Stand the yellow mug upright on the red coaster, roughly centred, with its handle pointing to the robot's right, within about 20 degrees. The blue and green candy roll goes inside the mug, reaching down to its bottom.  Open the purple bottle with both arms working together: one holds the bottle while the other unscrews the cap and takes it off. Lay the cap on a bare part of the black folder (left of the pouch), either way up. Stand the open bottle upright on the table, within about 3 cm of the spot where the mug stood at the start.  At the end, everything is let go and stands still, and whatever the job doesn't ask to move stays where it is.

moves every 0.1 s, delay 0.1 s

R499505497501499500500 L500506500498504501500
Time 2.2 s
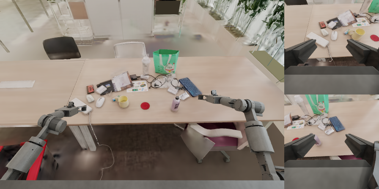C549 R612688408499567574600502499075e616642267 L386701396503567574600500496075e378644255 E500547

R498509493 L498511499496507502500
R498511491502499500500 L497512499493510503500
R497510491504498500500 L498512499491513504500
R498510491504498500500 L497511501491514504493
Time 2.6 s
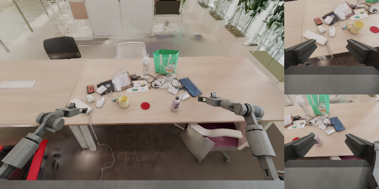C549 R611691406498564577600502500075e617643263 L387706395509573568598504483075e370642260 E500547

R499509492503498500500 L497510501491514504493
R498508493503498500500 L498508501492514504492
R498508493504498500500 L498507500492514504500
R499508494504498500500 L498506500491514504500
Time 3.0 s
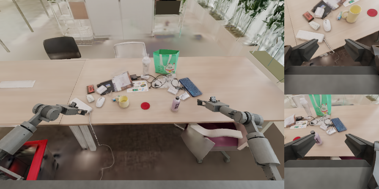C549 R610694403495560580600503504075e620643257 L387711394517582555592507461067e358636272 E500547

R499507494503498500500 L499505501491514503500
R499505495503498500500 L499504502491514503494
R499505495503498500500 L499504502491513504494
R499505495503498500500 L500503502492513504493
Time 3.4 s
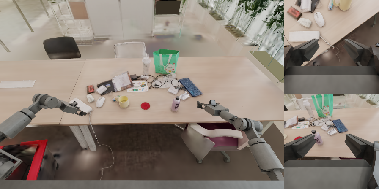C549 R609697401493556583600503506075e624643253 L386715394522590538580505441063e354629287 E500547

R499505496504498500500 L501502501492514504500
R500504496504498500500 L501502501491514503500
R500504496503498500500 L501502502491514503500
R499503497503498500500 L502501502491514504495
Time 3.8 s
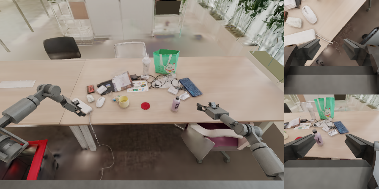C549 R609699400491551585600503509075e629642250 L386718393522595521565501424059e357622302 E500547

R499503497504498500500 L502500502491514504495
R500503497504498500500 L502500502492514503494
R500503497503498499500 L503500502492514503500
R499502498503498499500 L503500502491513504500
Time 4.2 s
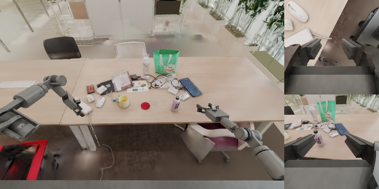C549 R609700399488547588599502512075e635641249 L384719393518598503547494412053e367612318 E500547

R499502498504498500500 L505499503492513504500
R500502498504498500500 L507496504495513504494
R499503498 L506499504495508501494
R499503498502498500500 L503502501496508502500e507505514
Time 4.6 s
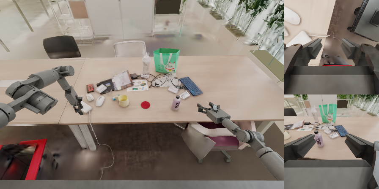C548 R611693404486542590599501515075e642637253 L387712398511599490530487405048e386593339 E500547

R499504498 L502503502494506501500
R499504498502499500500 L502503501496508502500e499509511
R499503498 L502503502496506501500e495509511
R499503499 L502502503495502500500e491510510
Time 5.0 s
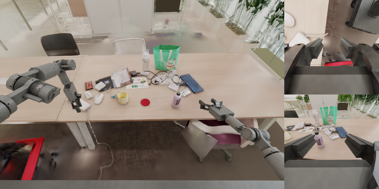C548 R611684402484539591599501516075e644637249 L387704395506599484520483404046e390587340 E500547

R499504499501499500500 L502502501496506502500e492511509
R499504498 L501502501497506502500e491512508
R499503499 L501503503495502500500e487513508
R499502499501499500500 L502499504497504500500e491514507
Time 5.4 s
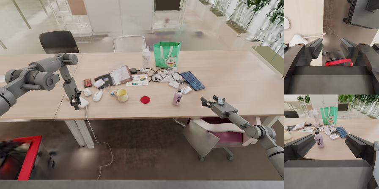C548 R608674401484538591599501517075e641636247 L384694395503598479513479403046e388581343 E500547

R499503498 L502501504495503500500e493517506
R499504498502498500500 L501503501497504501500e494519505
R499498499 L500503501497503501500e494520504
R500498499e498530499 L501503503496500500500e492519504
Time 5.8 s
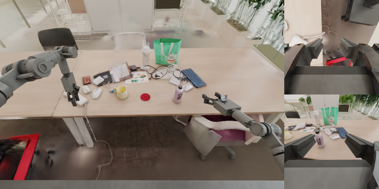C548 R608668402482536591598501519075e642636248 L384686396500597475509475403046e388578346 E500547

R499499498502499500500e503508498 L501504503501499499500e493511501
R498500498503499500500 L498504506504499500500e516542487
R499492498 L501501499505500500500e529560477
R499494499502499500500e511496500 L502507493507499499500
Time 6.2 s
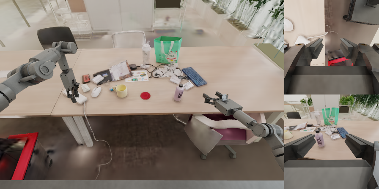C547 R609661406481535592598500520075e646631251 L385676401500598479508479403046e392580346 E500547

R499495498502498500500e515492500 L501507495509498499500
R500495499 L500505497505499500500
R499493500 L501504497
R499493500
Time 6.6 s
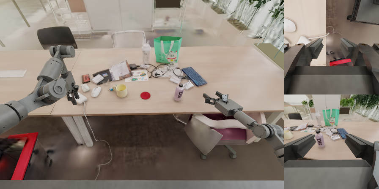C547 R609661405479533592598500522075e649630251 L386678399500599487509487401046e401596338 E500547

R499493499
R498493499
R499496500
R499498500
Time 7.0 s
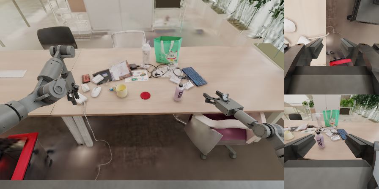C547 R609659405479532592598500522075e649629251 L386678399500599487509487401046e401596338 E500547

hold
hold
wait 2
L499500500501501500500e500502499
L498501501501503501500e500505497
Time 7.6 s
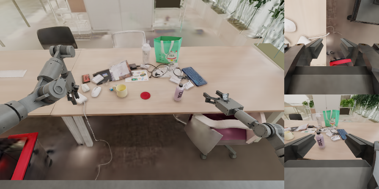C547 R608659405479532592598500522075e649629251 L386678400500599488509488401046e401597337 E500547

L497502501502506503500e499508495
L497502502503509504500e500513490
L500503501504513504500e500516488
L505502502504516504500e500519485
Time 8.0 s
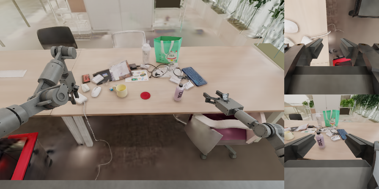C547 R608659405479532592598500522075e649629251 L385678401495600492499492400046e401600335 E500547

L513504500504520504500e500520483
L522504498504524504500e501522480
L534507494503527504500e502523477
L546509488503530503500e503523476
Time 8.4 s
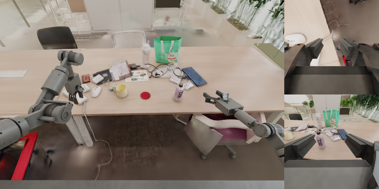C547 R608659405479532592598500522075e649629251 L391679401487599501468497405046e401608327 E500547

L556512480501532502500e503524473
L565516470499534501500e504522473
L571518460498536500500e504521472
L574521449497536498500e504520471
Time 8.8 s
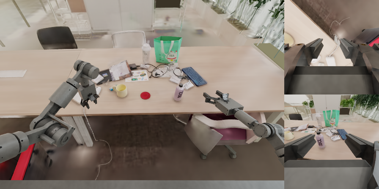C547 R608659405479532592598500522075e649629251 L416684392487599508428496431046e403617317 E500547

L573521440495535497500e505518472
L569520434494533497500e506516474
L561518432494530497500e505513476
L552515435495526497500e504511478
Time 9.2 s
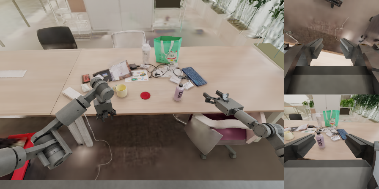C547 R608659405479532592598500522075e649629251 L446692368495600506403496475046e405623307 E500547

L541511443495521497500e504509482
L529507456496516498500e503506487
L516504473498509499500e501504492
L507502489499504499500e500502496
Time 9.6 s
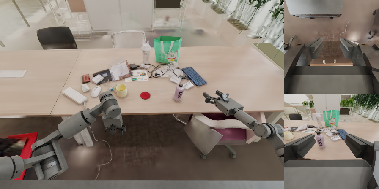C547 R608659405479532592598500522075e649629251 L461696348499600501400499502046e407627300 E500547

L502500497
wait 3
L502500499
hold
hold
R499502498e501500499
R495508493501498498500e506497496
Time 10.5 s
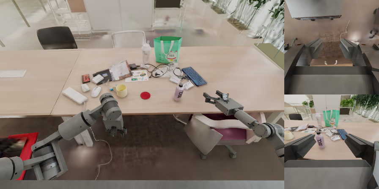C547 R608659405479532592598500522075e650629251 L462696347499600500400499504046e407627300 E500547

R488516485502496497500e513494492
R483524475502494496500e519490489
R479530464503492495500e524486487
R476534452503490496500e528483485
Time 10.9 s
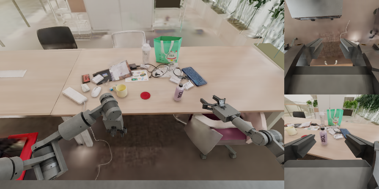C547 R602666397474531592596495529075e655626247 L462696346499600500400499504046e407627300 E500547

R473538439502486496500e530479484
R473539427501484497500e532476485
R476537417500484499500e532474486
R481533410498484501500e530473487
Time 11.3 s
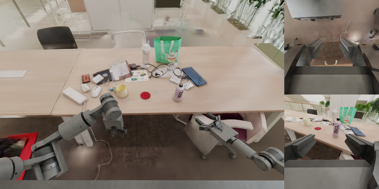C547 R591681370457529585588490547075e667617241 L462696346499600500400499504046e407627300 E500547

R485527408496484502500e527473489
R490521411496484503500e524475491
R495515422496487503500e519479494
R498509440496490502500e514484496
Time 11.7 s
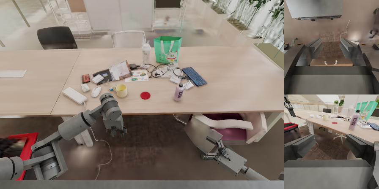C547 R585692333438531572575496566075e677607237 L462696346499600500400499504046e407627300 E500547

R499504464497494502500e508490497
R500502486e503497499
R500501497
hold
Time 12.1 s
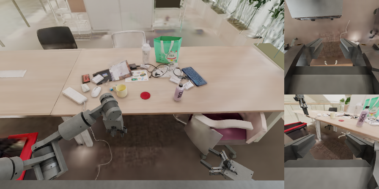C547 R585693319432532566570500572075e681603236 L462696346499600500400499504046e407627300 E500547

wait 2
B505500501
B510500501
B515499501
B518499500
B520499500
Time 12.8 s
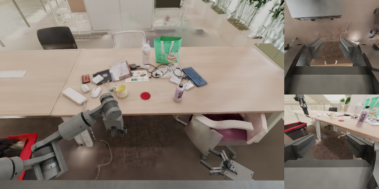C547 R585694320432532566570500572075e681603237 L462696347499600500400499504046e407627300 E500547

B520499500
B520499500
B520499500
B520498500
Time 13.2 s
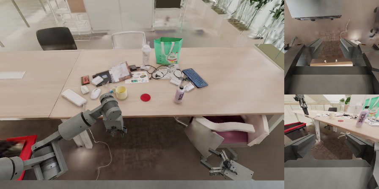C548 R585696316432532566570500572075e681605233 L462698344499600500400499504046e407629297 E500547

B520498500
B521498500
B521498500
B521498500
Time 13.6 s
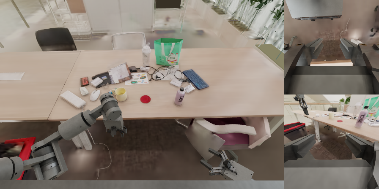C548 R584696317433532567570500571075e680606233 L462698345499600500400499505046e406629299 E500547

B520498500
B520498500
B520498500
B520498500
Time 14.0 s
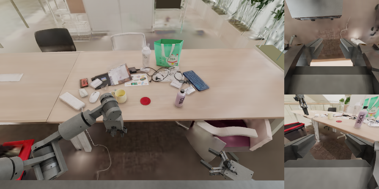C548 R587701315433532566570500571075e683611231 L465703343499600500400499505046e409634296 E500547

B520498500
B520498500
B520498500
B520498500
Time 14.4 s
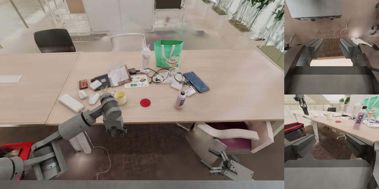C548 R583699319433532567570500571075e679608235 L461701347499600500400499505046e405632301 E500547

B521498500
B521499500
B521499500
B520499500
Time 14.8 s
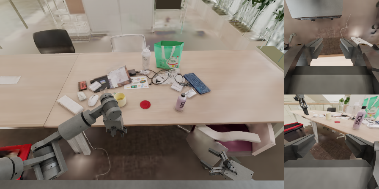C548 R586698317433532567570500571075e682608234 L463701346499600500400499505046e408632299 E500547

B520498500
B520498500
B520498500
B520498500
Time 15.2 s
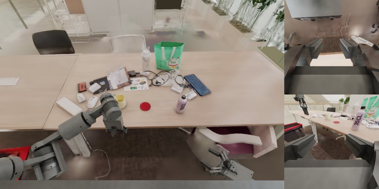C548 R588697320432532566570500572075e684606237 L465699348499600500400499504046e410630301 E500547

B521498500
B521498500
B521498500
B520498500
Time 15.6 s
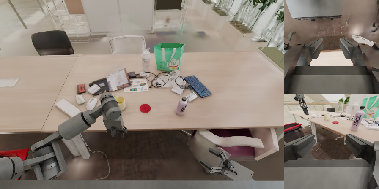C549 R586697312434532567571500570075e681607227 L464700342499600500400499506046e408631296 E500547

B520498500
B520498500
B520498500
B520498500
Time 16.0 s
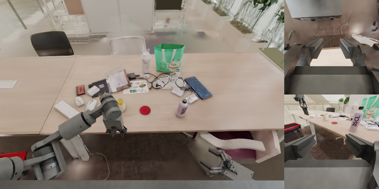C548 R583696314433532567571500571075e678606230 L461698344499600500400499506046e405629298 E500547

B520498500
B520498500
B521498500
B521498500
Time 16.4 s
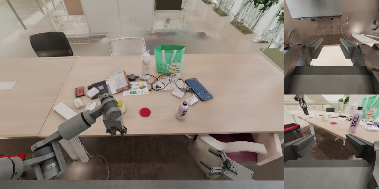C549 R583698313434532568571500570075e677607227 L461700343499600500400499506046e405631297 E500547

B521499500
B520499500
B520499500
B520498500
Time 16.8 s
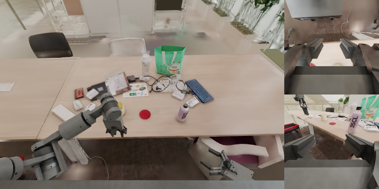C548 R584696316433532567571500570075e679606231 L462699345499600500400499506046e406630299 E500547

B520498501
B520498500
B520498500
B520498500
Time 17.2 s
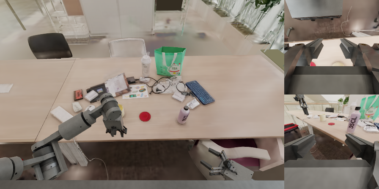C548 R584697314433532567571500571075e679607230 L461700343499600500400499505046e406631297 E500547

B521498500
B521498500
B521498500
B520498500
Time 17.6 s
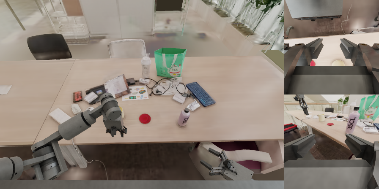C548 R587697311433532567571500571075e682606227 L465699340499600500400499505046e409630294 E500547

B520498500
B520498500
B520498500
B520498500
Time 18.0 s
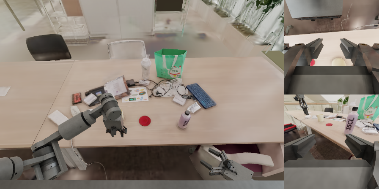C548 R585696312433532567570500571075e680606228 L462698340499600500400499505046e407629294 E500547

B520498500
B520498500
B521499500
B521499500
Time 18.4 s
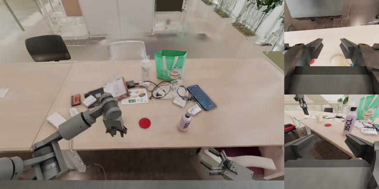C549 R585698313433532567571500571075e680607229 L463700343499600500400499506046e407631297 E500547

B521499500
B521498500
B520498500
B520498500
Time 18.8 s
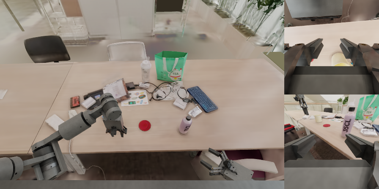C548 R583696315433532567571500571075e678606231 L460698344499600500400499505046e404629298 E500547

B520498500
B520498500
B520498500
B520498500
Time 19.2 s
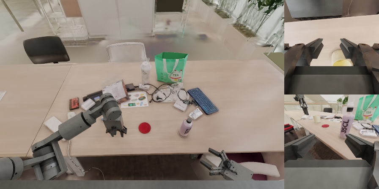C549 R583700312433532566570500571075e679610229 L461703340499600500400499505046e405634294 E500547

B520498500
B520498500
B521498500
B521498500
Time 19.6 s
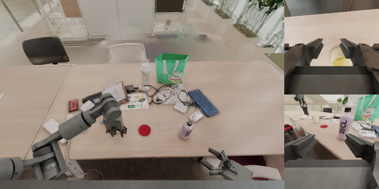C548 R583696313433532567571500571075e678605229 L461698342499600500400499505046e405629296 E500547

B521498500
B520498500
B520498500
B520498500
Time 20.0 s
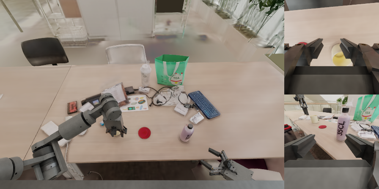C549 R584699317433532567570500571075e680609233 L462702345499600500400499505046e406633299 E500547

B520498500
B520499500
B520499500
B520499500
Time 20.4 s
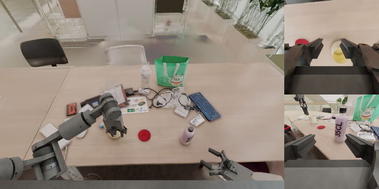C548 R586697315433532567571500571075e681607230 L464699344499600500400499505046e408630298 E500547

B521498500
B521498500
B521498500
B520498500
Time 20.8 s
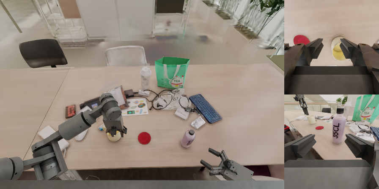C549 R585700314433532567570500571075e681610230 L462703342499600500400499505046e407634295 E500547

B520498500
B520498500
B520498500
B520498500
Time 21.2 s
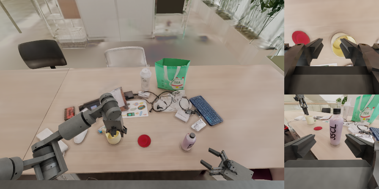C549 R586698313433532567571500571075e681608228 L463701342499600500400499505046e408632296 E500547

B520498500
B515498500
B511499500
B506499500
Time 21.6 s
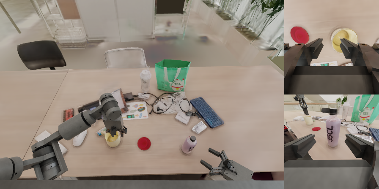C549 R583699312432532566570500571075e679609228 L461701339499600500400499504046e405632293 E500547

hold
hold
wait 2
L499505500
L499510500
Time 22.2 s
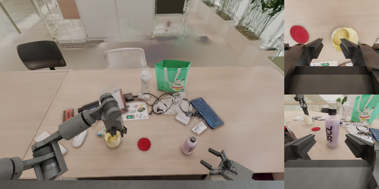C549 R583699311432532566570500571075e679609228 L461702339499600500400499504046e405632293 E500547

L499512501
L499512501e490498507
L499512501e488497509
L497512501
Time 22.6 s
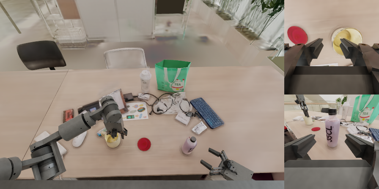C549 R583699311432532566570500571075e679609228 L461706338500600500400500505046e403632293 E500547

L498512501
L498512501
L499511501
L499511501e493498507
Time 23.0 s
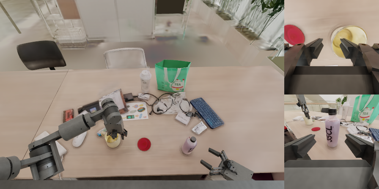C549 R583699311432532566570500571075e679609228 L460711339500600500400500505046e402632294 E500547

L499507500e492497508
L498503499500500500460
L500501501500499500460
L500501500500499500465
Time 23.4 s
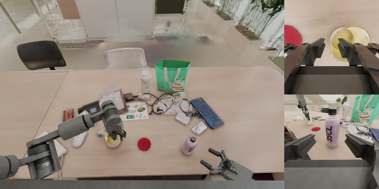C549 R583699311432532566570500571075e679609228 L460714339499600500400499505026e400632295 E500547

L500500500500500500485
hold
hold
hold
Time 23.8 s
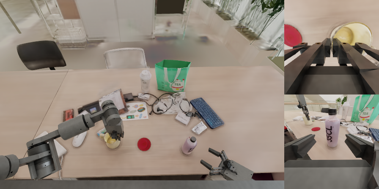C549 R583699311432532566570500571075e679609228 L460713339500600500400500504005e400632295 E500547

L500492500
L500483500
L500479500
L500479500
L500488501500484500496e500498504
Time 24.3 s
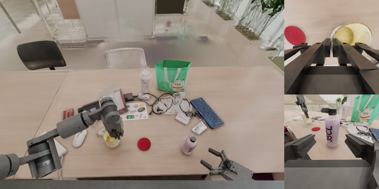C549 R583699311432532566570500571075e679609228 L460707338500600499400500505005e400631296 E500547

L500497501500469500496e503501498
L500500500500459500496
L500500499500452500496
L501501499500450500496
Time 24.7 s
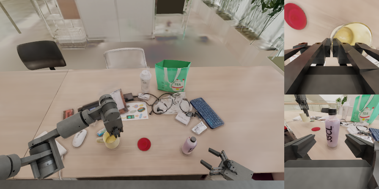C549 R583699311432532566570500571075e679609228 L460704340500600500411500455005e402632295 E500547

L501501499500450500496e511504490
L501500499500450500496e508503493
L500500500500451500496
L501500499500450500496
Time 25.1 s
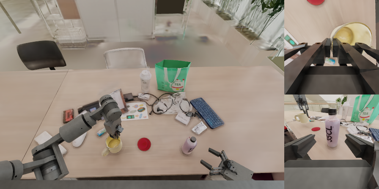C549 R583699311432532566570500571075e679609228 L459705339500600500468500405005e407634289 E500547

L501501498500450499496
L501501499500451499496e506502494
L501501499499450500496e504500498
L500500500500451500496
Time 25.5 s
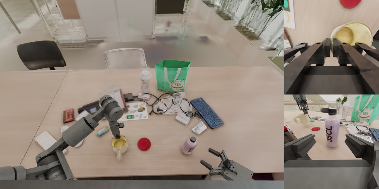C549 R583699311432532566570500571075e679609228 L460705339500600500544500410005e413635283 E500547

L501500500500450500496
L501500499500450500496
L501500499500451500496e507500495
L501500499500457500496e499500501
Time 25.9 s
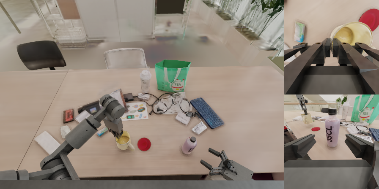C549 R583699311432532566570500571075e679609228 L460705339500600500594500467005e419635279 E500547

L500500500500464500496
L501500501500481500496
L501501500500496500496e498501502
Le496501502
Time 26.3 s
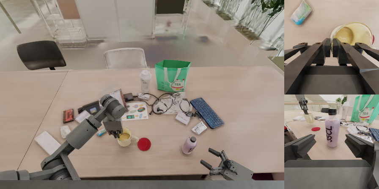C549 R583699311432532566570500571075e679609228 L460705339499600500600501508005e420635279 E500547

hold
hold
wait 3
L504499501500500499496e499500502
L516495505502501498496e499498508
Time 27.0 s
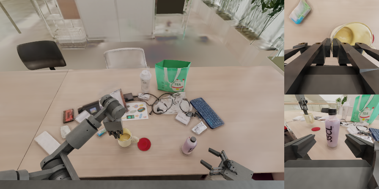C549 R583699311432532566570500571075e679609228 L461705338500600500600500508005e419635280 E500547

L531491509503501496496e499494516
L542488509504500495496e499491523
L547486506504500495496e499488528
L548488500502500496496e500485531
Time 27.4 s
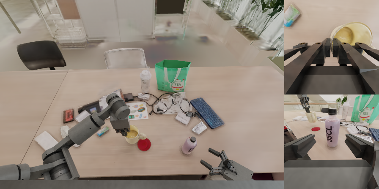C549 R583699311432532566570500571075e679609228 L475701341505600505599494508005e418632287 E500547

L544492495501498497496e501481533
L537498490500497499496e501480533
L526504486498496501496e501479532
L515508485497494502496e500479529
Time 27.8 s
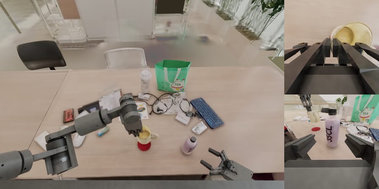C549 R583699311432532566570500571075e679609228 L492699338508600505599491513005e419624300 E500547

L505512487497492503496e500480526
L497514490497492505496e500481523
L492513493498492505496e501484518
L492510496499493504496e499488513
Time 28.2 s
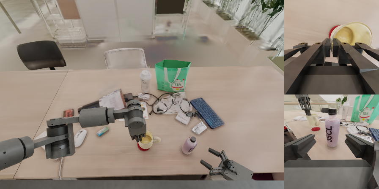C549 R583699311432532566570500571075e679609228 L493704332503600501597497526005e419616310 E500547

L494506498499496502496e499493508
L497502500e499498503
hold
hold
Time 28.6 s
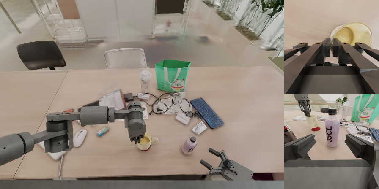C549 R583699311432532566570500571075e679609228 L491706331500600500595500531005e419613313 E500547

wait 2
L501506500
L501511500
L501512500
L501510500
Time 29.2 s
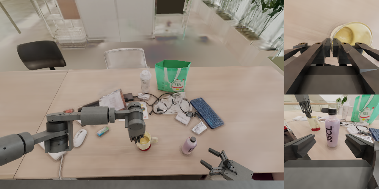C549 R583699311432532566570500571075e679609228 L491708332500600501595500531005e419614313 E500547

L500508500e502496504
L500508500e501495505
L501504501501500500522
L500501500500500501522
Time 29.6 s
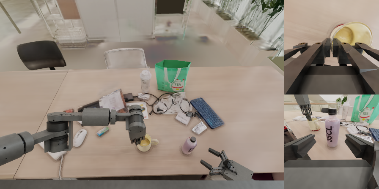C549 R583699311432532566570500571075e679609228 L492712331500600500595500531005e419613313 E500547

L500500500500500500520
L500500501500500500506
L499489499e497492510
L498478499e494489514
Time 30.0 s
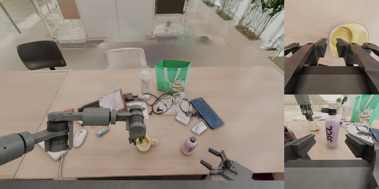C549 R583699311432532566570500571075e679609228 L492711332500600501595500531025e419612314 E500547

L489469500503506499511
L480466498506510499511
L473469499507511499519
L471472497508512498514
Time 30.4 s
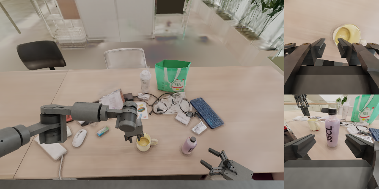C549 R582697312433532567571500570075e677607227 L486696333502600506598497520035e410608323 E500547

L474479498507510498516
L479485498505508499510
L489492499502504500506
L496498501
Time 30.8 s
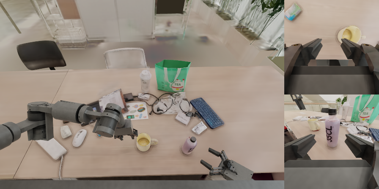C549 R582697312433532567571500570075e677607227 L477688332505599514600494506051e398607326 E500547

L500500501
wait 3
L499503501500501499500e496502499
L499509504500502497500e489506497
L497516509500504495500e479510493
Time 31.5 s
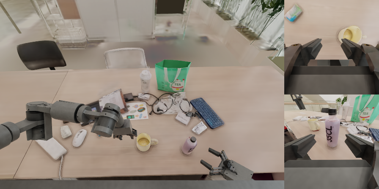C549 R582697312433532567571500570075e677607227 L476688333507599514600493505051e395608325 E500547

L493522514501506493500e468513489
L487527519502507492500e459515484
L481529523504508491500e452516479
L473530526507510491500e445514474
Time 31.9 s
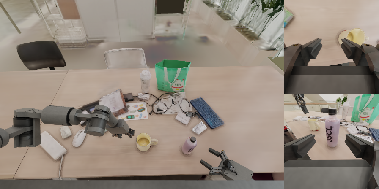C549 R582697312433532567571500570075e677607227 L473697339519597515598482493051e381613320 E500547

L463530527510512493500e441511470
L455527526513514495500e440506467
L448523523515516496500e440501465
L443519518515517498500e441495463
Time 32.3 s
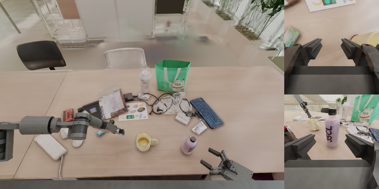C549 R582697312433532567571500570075e677607227 L458708351533591525592475469051e358616308 E500547

L441515513516518501500e446490464
L444510507516518503500e452486467
L449506500514518504500e458484470
L455503496512517504500e464483474
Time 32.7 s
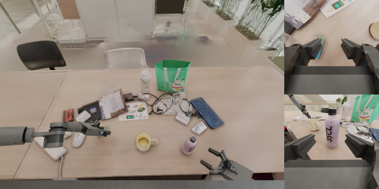C549 R582697312433532567571500570075e677607228 L436713356541584536579487440051e336612295 E500547

L463501494510515503500e471484479
L473500494507511503500e480487485
L485500496504506502500e489493491
L494501498e496497497
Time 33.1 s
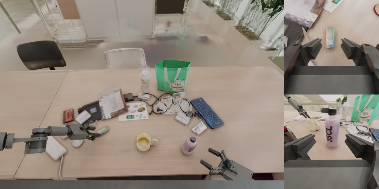C549 R582697313433532567571500570075e677607228 L422713354544581538566499425051e325607287 E500547

hold
hold
hold
hold
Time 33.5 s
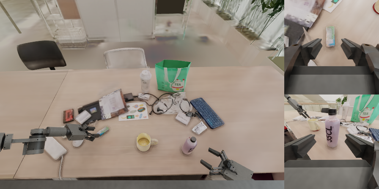C549 R582697312433532567571500570075e677607228 L421713354545581538565500424051e325606286 E500547

L502505503
L505509506
L506511506
L507510506500499500500
L506511506
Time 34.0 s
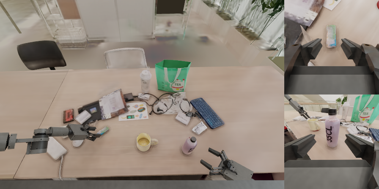C549 R582697312433532567571500570075e677607228 L422717356544581538565500424051e327608287 E500547

L506511506
L506511507500499500500
L507511506
L507510506
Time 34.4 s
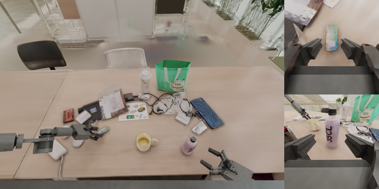C549 R582697312433532567571500570075e677607228 L425722358543581539566500425051e331612288 E500547

L506510506500499499500
L504506503500499499474
L502502501500500500474
L500501501500500500481
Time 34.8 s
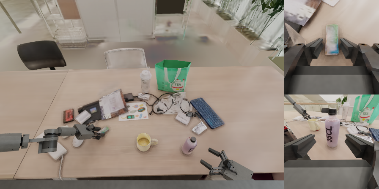C549 R582697312433532567571500570075e677607228 L427724360544581540567500426039e334614289 E500547

L500500500500500500492
L500500499500500500492
L500501500500500500492
L500489500
L501475500
L506463500498495498490
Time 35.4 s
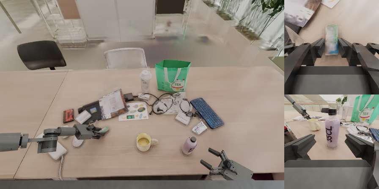C549 R582697312433532567571500570075e677607228 L428721359544581539567500425034e333613290 E500547

L511457500495491496490
L520457500493489495490
L526458501492488494490
L531460500492488494490
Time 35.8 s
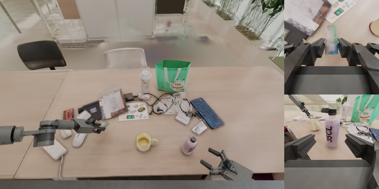C549 R582697312433532567571500570075e677607228 L433704360543582539576490436034e331609293 E500547

L532462499492487494490
L529468499494490495490
L523475500495492496490
L511487501504509504490
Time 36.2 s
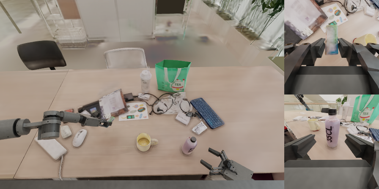C549 R582697312433532567571500570075e677607228 L445689359543582537584478451034e337611298 E500547

L504496500514526511490
L499500501519536516490
L500500501522542519490
L499499503523543520490
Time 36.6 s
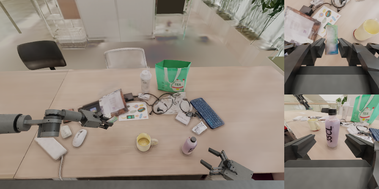C549 R582697312433532567571500570075e677607228 L447688358544582536558504419034e337605306 E500547

L499498503523542520490
L500498503523542519490e500478519
L500499502523543519490
L500499502522543519490
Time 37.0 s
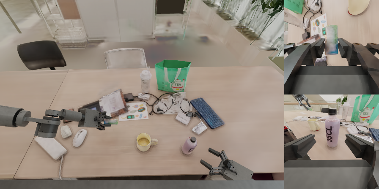C549 R582697312433532567571500570075e677607227 L447688359543583536491544411034e337595315 E500547

L500498502523543519490
L500498503523543519490
L500499502523543520490
L501498503520537517490
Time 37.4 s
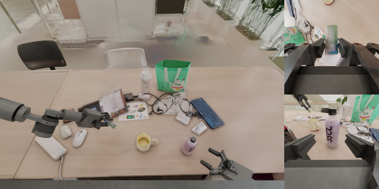C549 R582697312433532567571500570075e677607227 L447688359543583536429555457034e339585323 E500547

L501498502517532514490
L500499501509517507490e501495503
L501499501502503501490e499502498
hold
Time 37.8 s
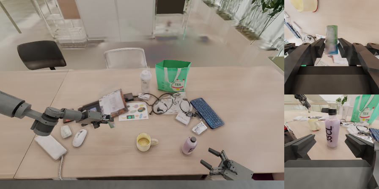C549 R582697312433532567571500570075e677607227 L447687360543582537412548497034e342580328 E500547

hold
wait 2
L503501500501502501490e503502501
L513503498504506503490e512508504
L527506495507511505490e523516508
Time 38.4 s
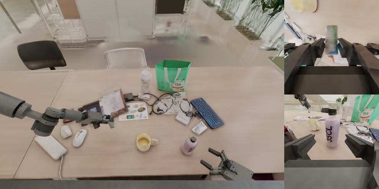C549 R582697312433532567571500570075e677607227 L448687360543582537411546500034e343581328 E500547

L540507490510516507490e534522509
L549505487512519509490e543527509
L556503482513521510490e549529507
L560500478514522509490e553530503
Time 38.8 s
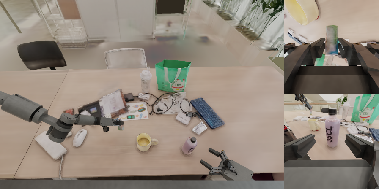C549 R582697312433532567571500570075e677607227 L465689356543581540410533530034e358590331 E500547

L560497475515522509490e555528499
L557494474514520509490e555526496
L553492473512517508490e551523493
L544491475510514506490e544518492
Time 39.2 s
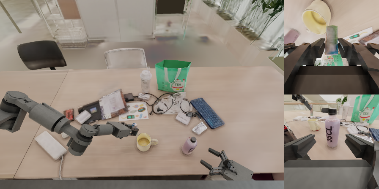C549 R582697312433532567571500570075e677607227 L489687346544579543421511561034e379601330 E500547

L533492480508511505490e532513492
L519495488505507503490e520508495
L508498494e508503498
hold
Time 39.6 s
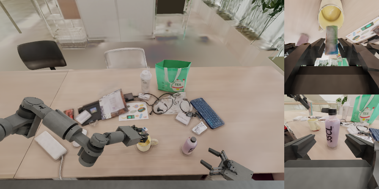C549 R582697312433532567571500570075e677607227 L501684339546577545430500572034e391605328 E500547

hold
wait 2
R497501505 L500506500
R493503510 L500511499
R492504512 L500512498
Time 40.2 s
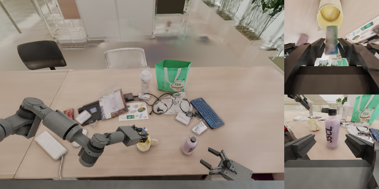C549 R581697314433532567571500570075e677608228 L501686339546577545431499572034e391606327 E500547

R492503511 L500512499
R492503511 L501513499
R491504511 L500513499
R491503511 L500512499
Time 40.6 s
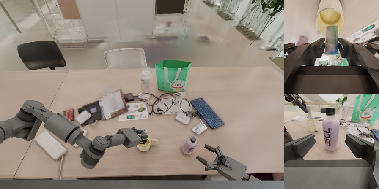C549 R578699319433532568571500570075e675611231 L501691339546577545431499572034e391608326 E500547

R491503511 L500512499
R491504510 L500512500
R491505510 L500513499
R491505510 L500513499
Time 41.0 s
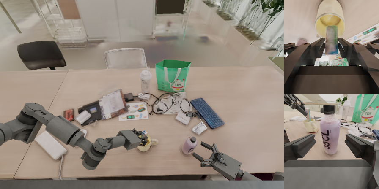C549 R575700323433532567571500570075e673614234 L500696339546577545431499572034e391610324 E500547

R490505509 L500513499
R490505509 L500512500
R491504510 L500512500
R491504510 L500512500
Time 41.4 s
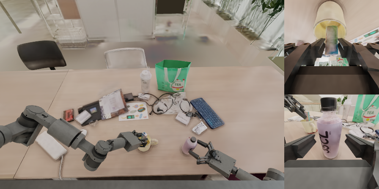C549 R571702327433532567571500570075e670617236 L500701339546577545431499572034e392612322 E500547

R490505509 L500512499
R490505509 L500513499
R490505510 L501513499
R494503506501500499460 L501507499500500500514
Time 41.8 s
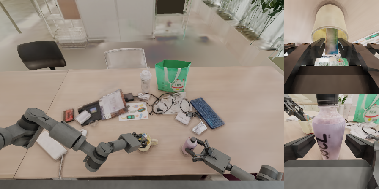C549 R567704331433532567571500570075e667620239 L500706339546577545431499572034e392614320 E500547

R498501501500500499460 L500502499500500500509
R500501499500500500460 L500500500500500500507
R500501500500500500460
R500501500500500500460
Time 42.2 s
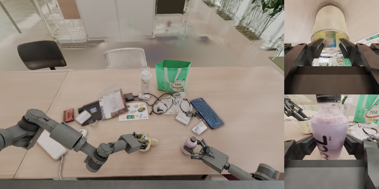C549 R566704332434532568571499570060e666621240 L501707339546577545431499572041e392614320 E500547

R500501500500500500460
R497488499500498500490 L494489497499499501500
R494476498500496500490 L488477494
R477471492500495500490 L475470498495499505500
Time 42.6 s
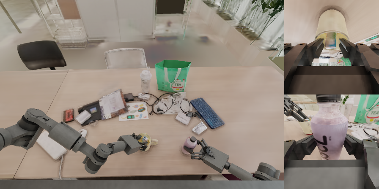C549 R565701331432532566570499572060e667620240 L499704336545578544430499572041e391613321 E500547

R461471486500495500490 L463468503490499509500
R454470484500495500490 L458467508489498510500
R455471484500495500490 L456468509488497511500
R455470484500495500490 L456469509488497511500
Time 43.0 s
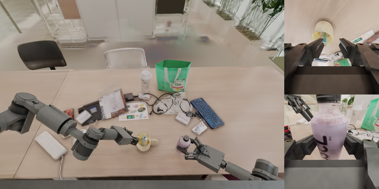C549 R549688326427532561564499577060e668620240 L484691337533588533429500570041e384600332 E500547

R454470484500495500490 L457468509488497511500e483460519
R453469485500495501490 L456468508488497511500e483462515
R453469485500495501490 L456468507488497511500
R454469485500496500490 L457468508488498511500
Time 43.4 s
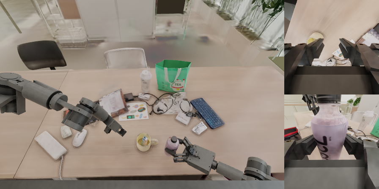C549 R529676319423532555558499581060e662624239 L465678340516597517426500568041e378582340 E500547

R453469484500496500490 L458468508488497511500
R461475487500495501490 L465473506490497509500
R468479490500495501490 L472478505492498507500e492486502
R483489495500497500490 L485489503496499504500e495496500
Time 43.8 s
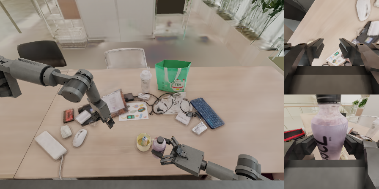C549 R512664313419532550552499585060e653630239 L449666344501600502424499566041e374568344 E500547

R495496499 L496497500
hold
hold
hold
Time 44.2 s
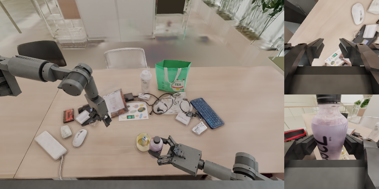C549 R509662312418532548551499586060e651632241 L446664344499600500424499565041e373567344 E500547

hold
R498503501e498502501
R491508505499500501490e492506506
R482515510497501502490e484510513
R473520514497501503490e476514520
R465524517497500503490e470516527
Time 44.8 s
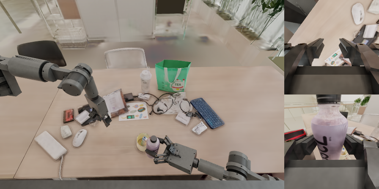C549 R504667315418532548552503586060e646634245 L446664344499600500424499565041e373567344 E500547

R457527518496499503490e463516532
R451529519497498503490e457515537
R446528518497498503490e453512540
R443526518498497502490e449508543
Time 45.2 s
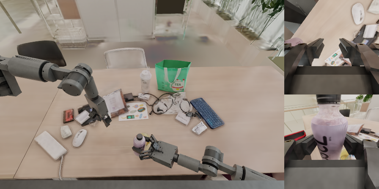C549 R486680323417532545550510586060e631640259 L446664344499600500424499565041e373567344 E500547

R442523518501496500490e447503544
R443521519501495500490e446498543
R446517520504494499490e447493541
R451512522503496499490e449489537
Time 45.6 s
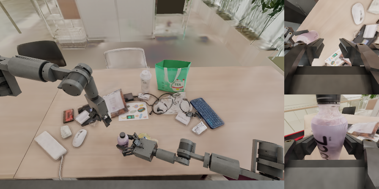C547 R468688335413532538544511589060e616637284 L451661348499600500423499564041e377564346 E500547

R456507522505495498490e452486533
R463504522506495497490e458484529
R470501522506496497490e464485523
R476499519505497498490e470486517
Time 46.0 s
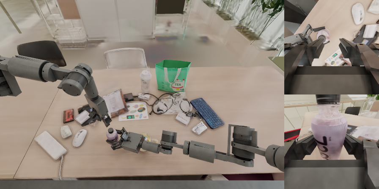C547 R452692345412533535539505592060e597632297 L451661348499600500423499564041e377564346 E500547

R484498516504498499490e478489512
R490497509e488494507
R496499503e495498502
hold
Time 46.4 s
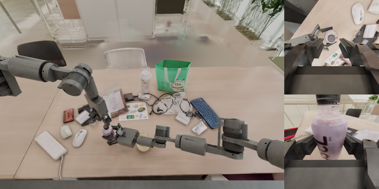C547 R446692350412532534536500593060e589628302 L451661348499600500423499564041e377564346 E500547

hold
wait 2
L500506500
L500510500
L500512499
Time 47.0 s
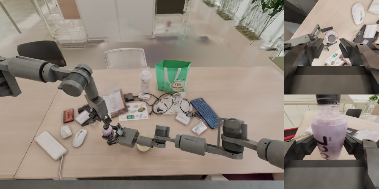C547 R446692350412532534536500593060e589628302 L451662348499600500423499564041e377565346 E500547

L500512500
L500512500
L500512500
L499512500e497512496
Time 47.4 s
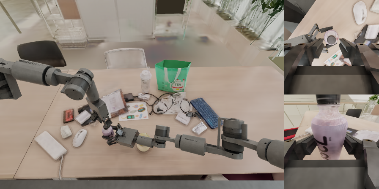C547 R446692350412532534536500593060e589628302 L451667348499600500422499563041e377568345 E500547

L499511500e497513496
L500512499
L500512499
L500507500500500499460
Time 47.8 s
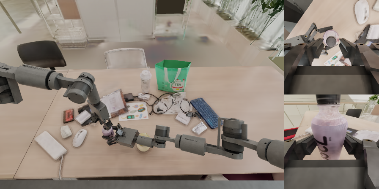C547 R446692350412532534536500593060e589628302 L451672348499600500422499563041e377572344 E500547

L500502500500500499460
L500500500500500500470
L500500500500500500477
L500501500500500500477
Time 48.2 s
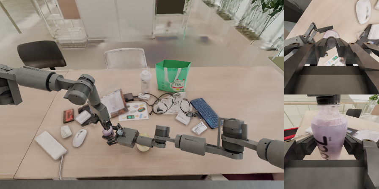C547 R446692350412532534536500593060e589628302 L451673348500600500423500563024e377573344 E500547

L500501500500500500477
L500500500500482500490
L500500500500463500490
L500501500500453500490
L500501500500448500490
L500501499500448500490
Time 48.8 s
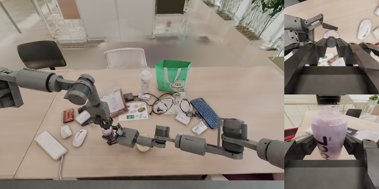C547 R446692350412532534536500593060e589628302 L450673348500600500400500510024e376576343 E500547

L500501499500449500490
L500500500499448499490
L500500500499448499490
L500500499500448500490
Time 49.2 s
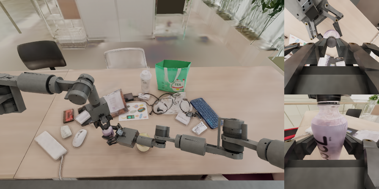C547 R446692350412532534536500593060e589628302 L450673348501600500425500434024e376581340 E500547

L500500499500448500490e503520492
L500500499499449500490e503520491
L500501499499448500490
L500495499500463500490
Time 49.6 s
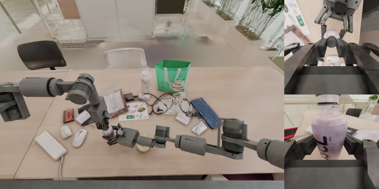C547 R446692350412533534537500593060e589628302 L451672348501600500496500400024e376588338 E500547

L500489499500479500490
L499480501500484500490
L498474503500486500490
L493474510500490500490
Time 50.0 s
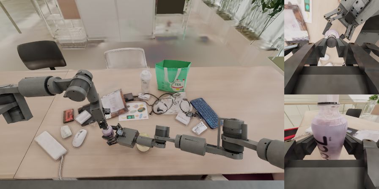C547 R446692350412532534536500593060e589628302 L450666348501600500532500405024e377589337 E500547

L489476516500493500490
L493486511500496500490
L498496504
hold
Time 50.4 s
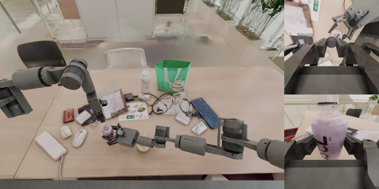C547 R446692350412532534536500593060e589628302 L448658352501600501540500408024e375585339 E500547

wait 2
L501503502500499499490e499501499
L504510509499495497490e497503498
L507519520498490495490e496506496
L506528532499485493490e493508494
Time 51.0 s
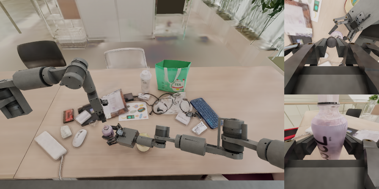C547 R446692350412532534536500593060e589628302 L449661355504600499545498411024e374585338 E500547

L502536543500482492490e490510492
L493542554501480492490e490511491
L481546562502478493490e489512490
L467548567505477494490e487512489
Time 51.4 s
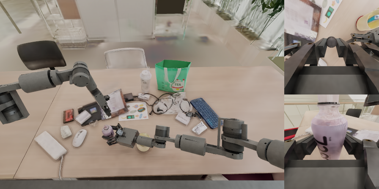C547 R446692350412532534536500593060e589628302 L448677375515599503567492426024e370589335 E500547

L453548569507477495490e486512488
L440545566508479497490e486511488
L432541560509481499490e487510488
L430534550509484500490e489509489
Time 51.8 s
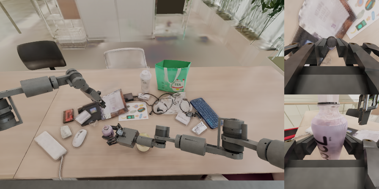C547 R446692350412532534536500593060e589628302 L427696404518596519587494450024e365594330 E500547

L436527538508487501490e490507491
L448519526506490502490e493505493
L469510514504495502490e496503496
L488504505e498501498
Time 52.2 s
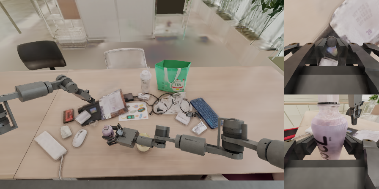C547 R446692350412532534536500593060e589628302 L403705418512594532594500465025e362596327 E500547

L497501501
hold
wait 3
R500505500 L500506500
R500510500 L500511501
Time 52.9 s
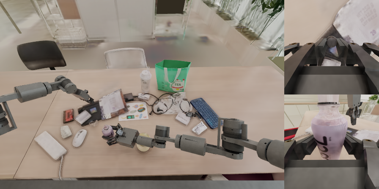C547 R446692350412532534536500593060e588628301 L401706419511594533594501466025e362597327 E500547

R500511500 L500513500
R500511500 L501514500
R500511499 L501513500
R500511499 L502513500
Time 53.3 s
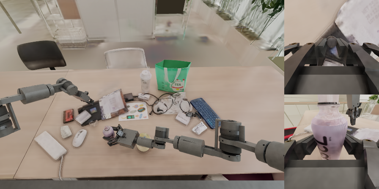C547 R446696350412532534536500593060e585628299 L401711420511594533594501466025e365599327 E500547

R500509499 L501512500
R500508499 L501510499
R499507500 L500508500
R499506500e492501490 L501507500
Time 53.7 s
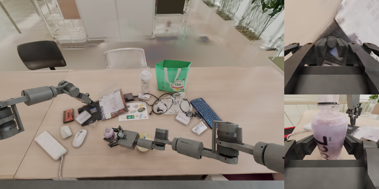C547 R446700350412532534536500593060e582628297 L401716420511594533594501466025e368601327 E500547

R499503499500500500515e496502491 L501504500500500500515
R501502499501500499515 L501501500500500500515
R500500500500500500514 L500500500500500500515
R500499499500500500507 L500500500500500500507
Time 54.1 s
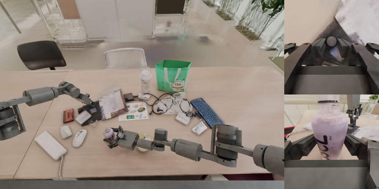C547 R446701350412532534536500593069e581628295 L401717420511594533594501466035e369601327 E500547

R510492495 L500486499
R520483492 L500473497
R535478490 L497460496
R540472486 L498451496
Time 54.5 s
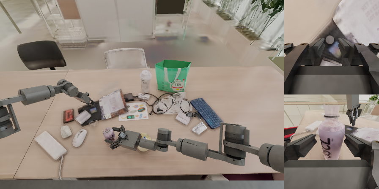C547 R451695347412532534536499593073e592630297 L402710418511594532594500466038e363598326 E500547

R537477488 L497455497
R530481491 L498464498
R516490495 L498481499
R506499499 L499495501
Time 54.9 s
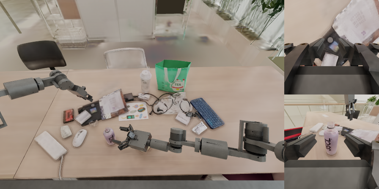C547 R464685343412532534536500593073e612632301 L402693417511594533594500466038e354592326 E500547

hold
hold
hold
hold
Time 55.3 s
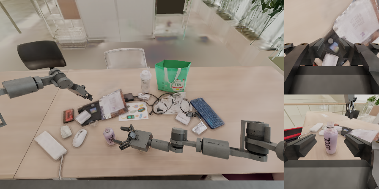C547 R464685343412532535536500593073e613632301 L401692417511594533594501466038e353591326 E500547

hold
hold
hold
hold
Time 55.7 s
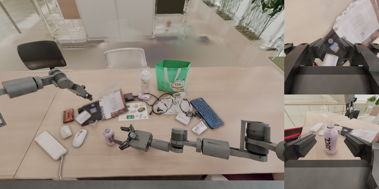C547 R464685343412532534536500593073e613632301 L401692417511594533594501466038e353591326 E500547

hold
hold
hold
hold
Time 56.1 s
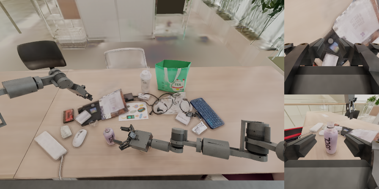C547 R464685343412532534536500593073e613632301 L401692417511594533594501466038e353591326 E500547

done
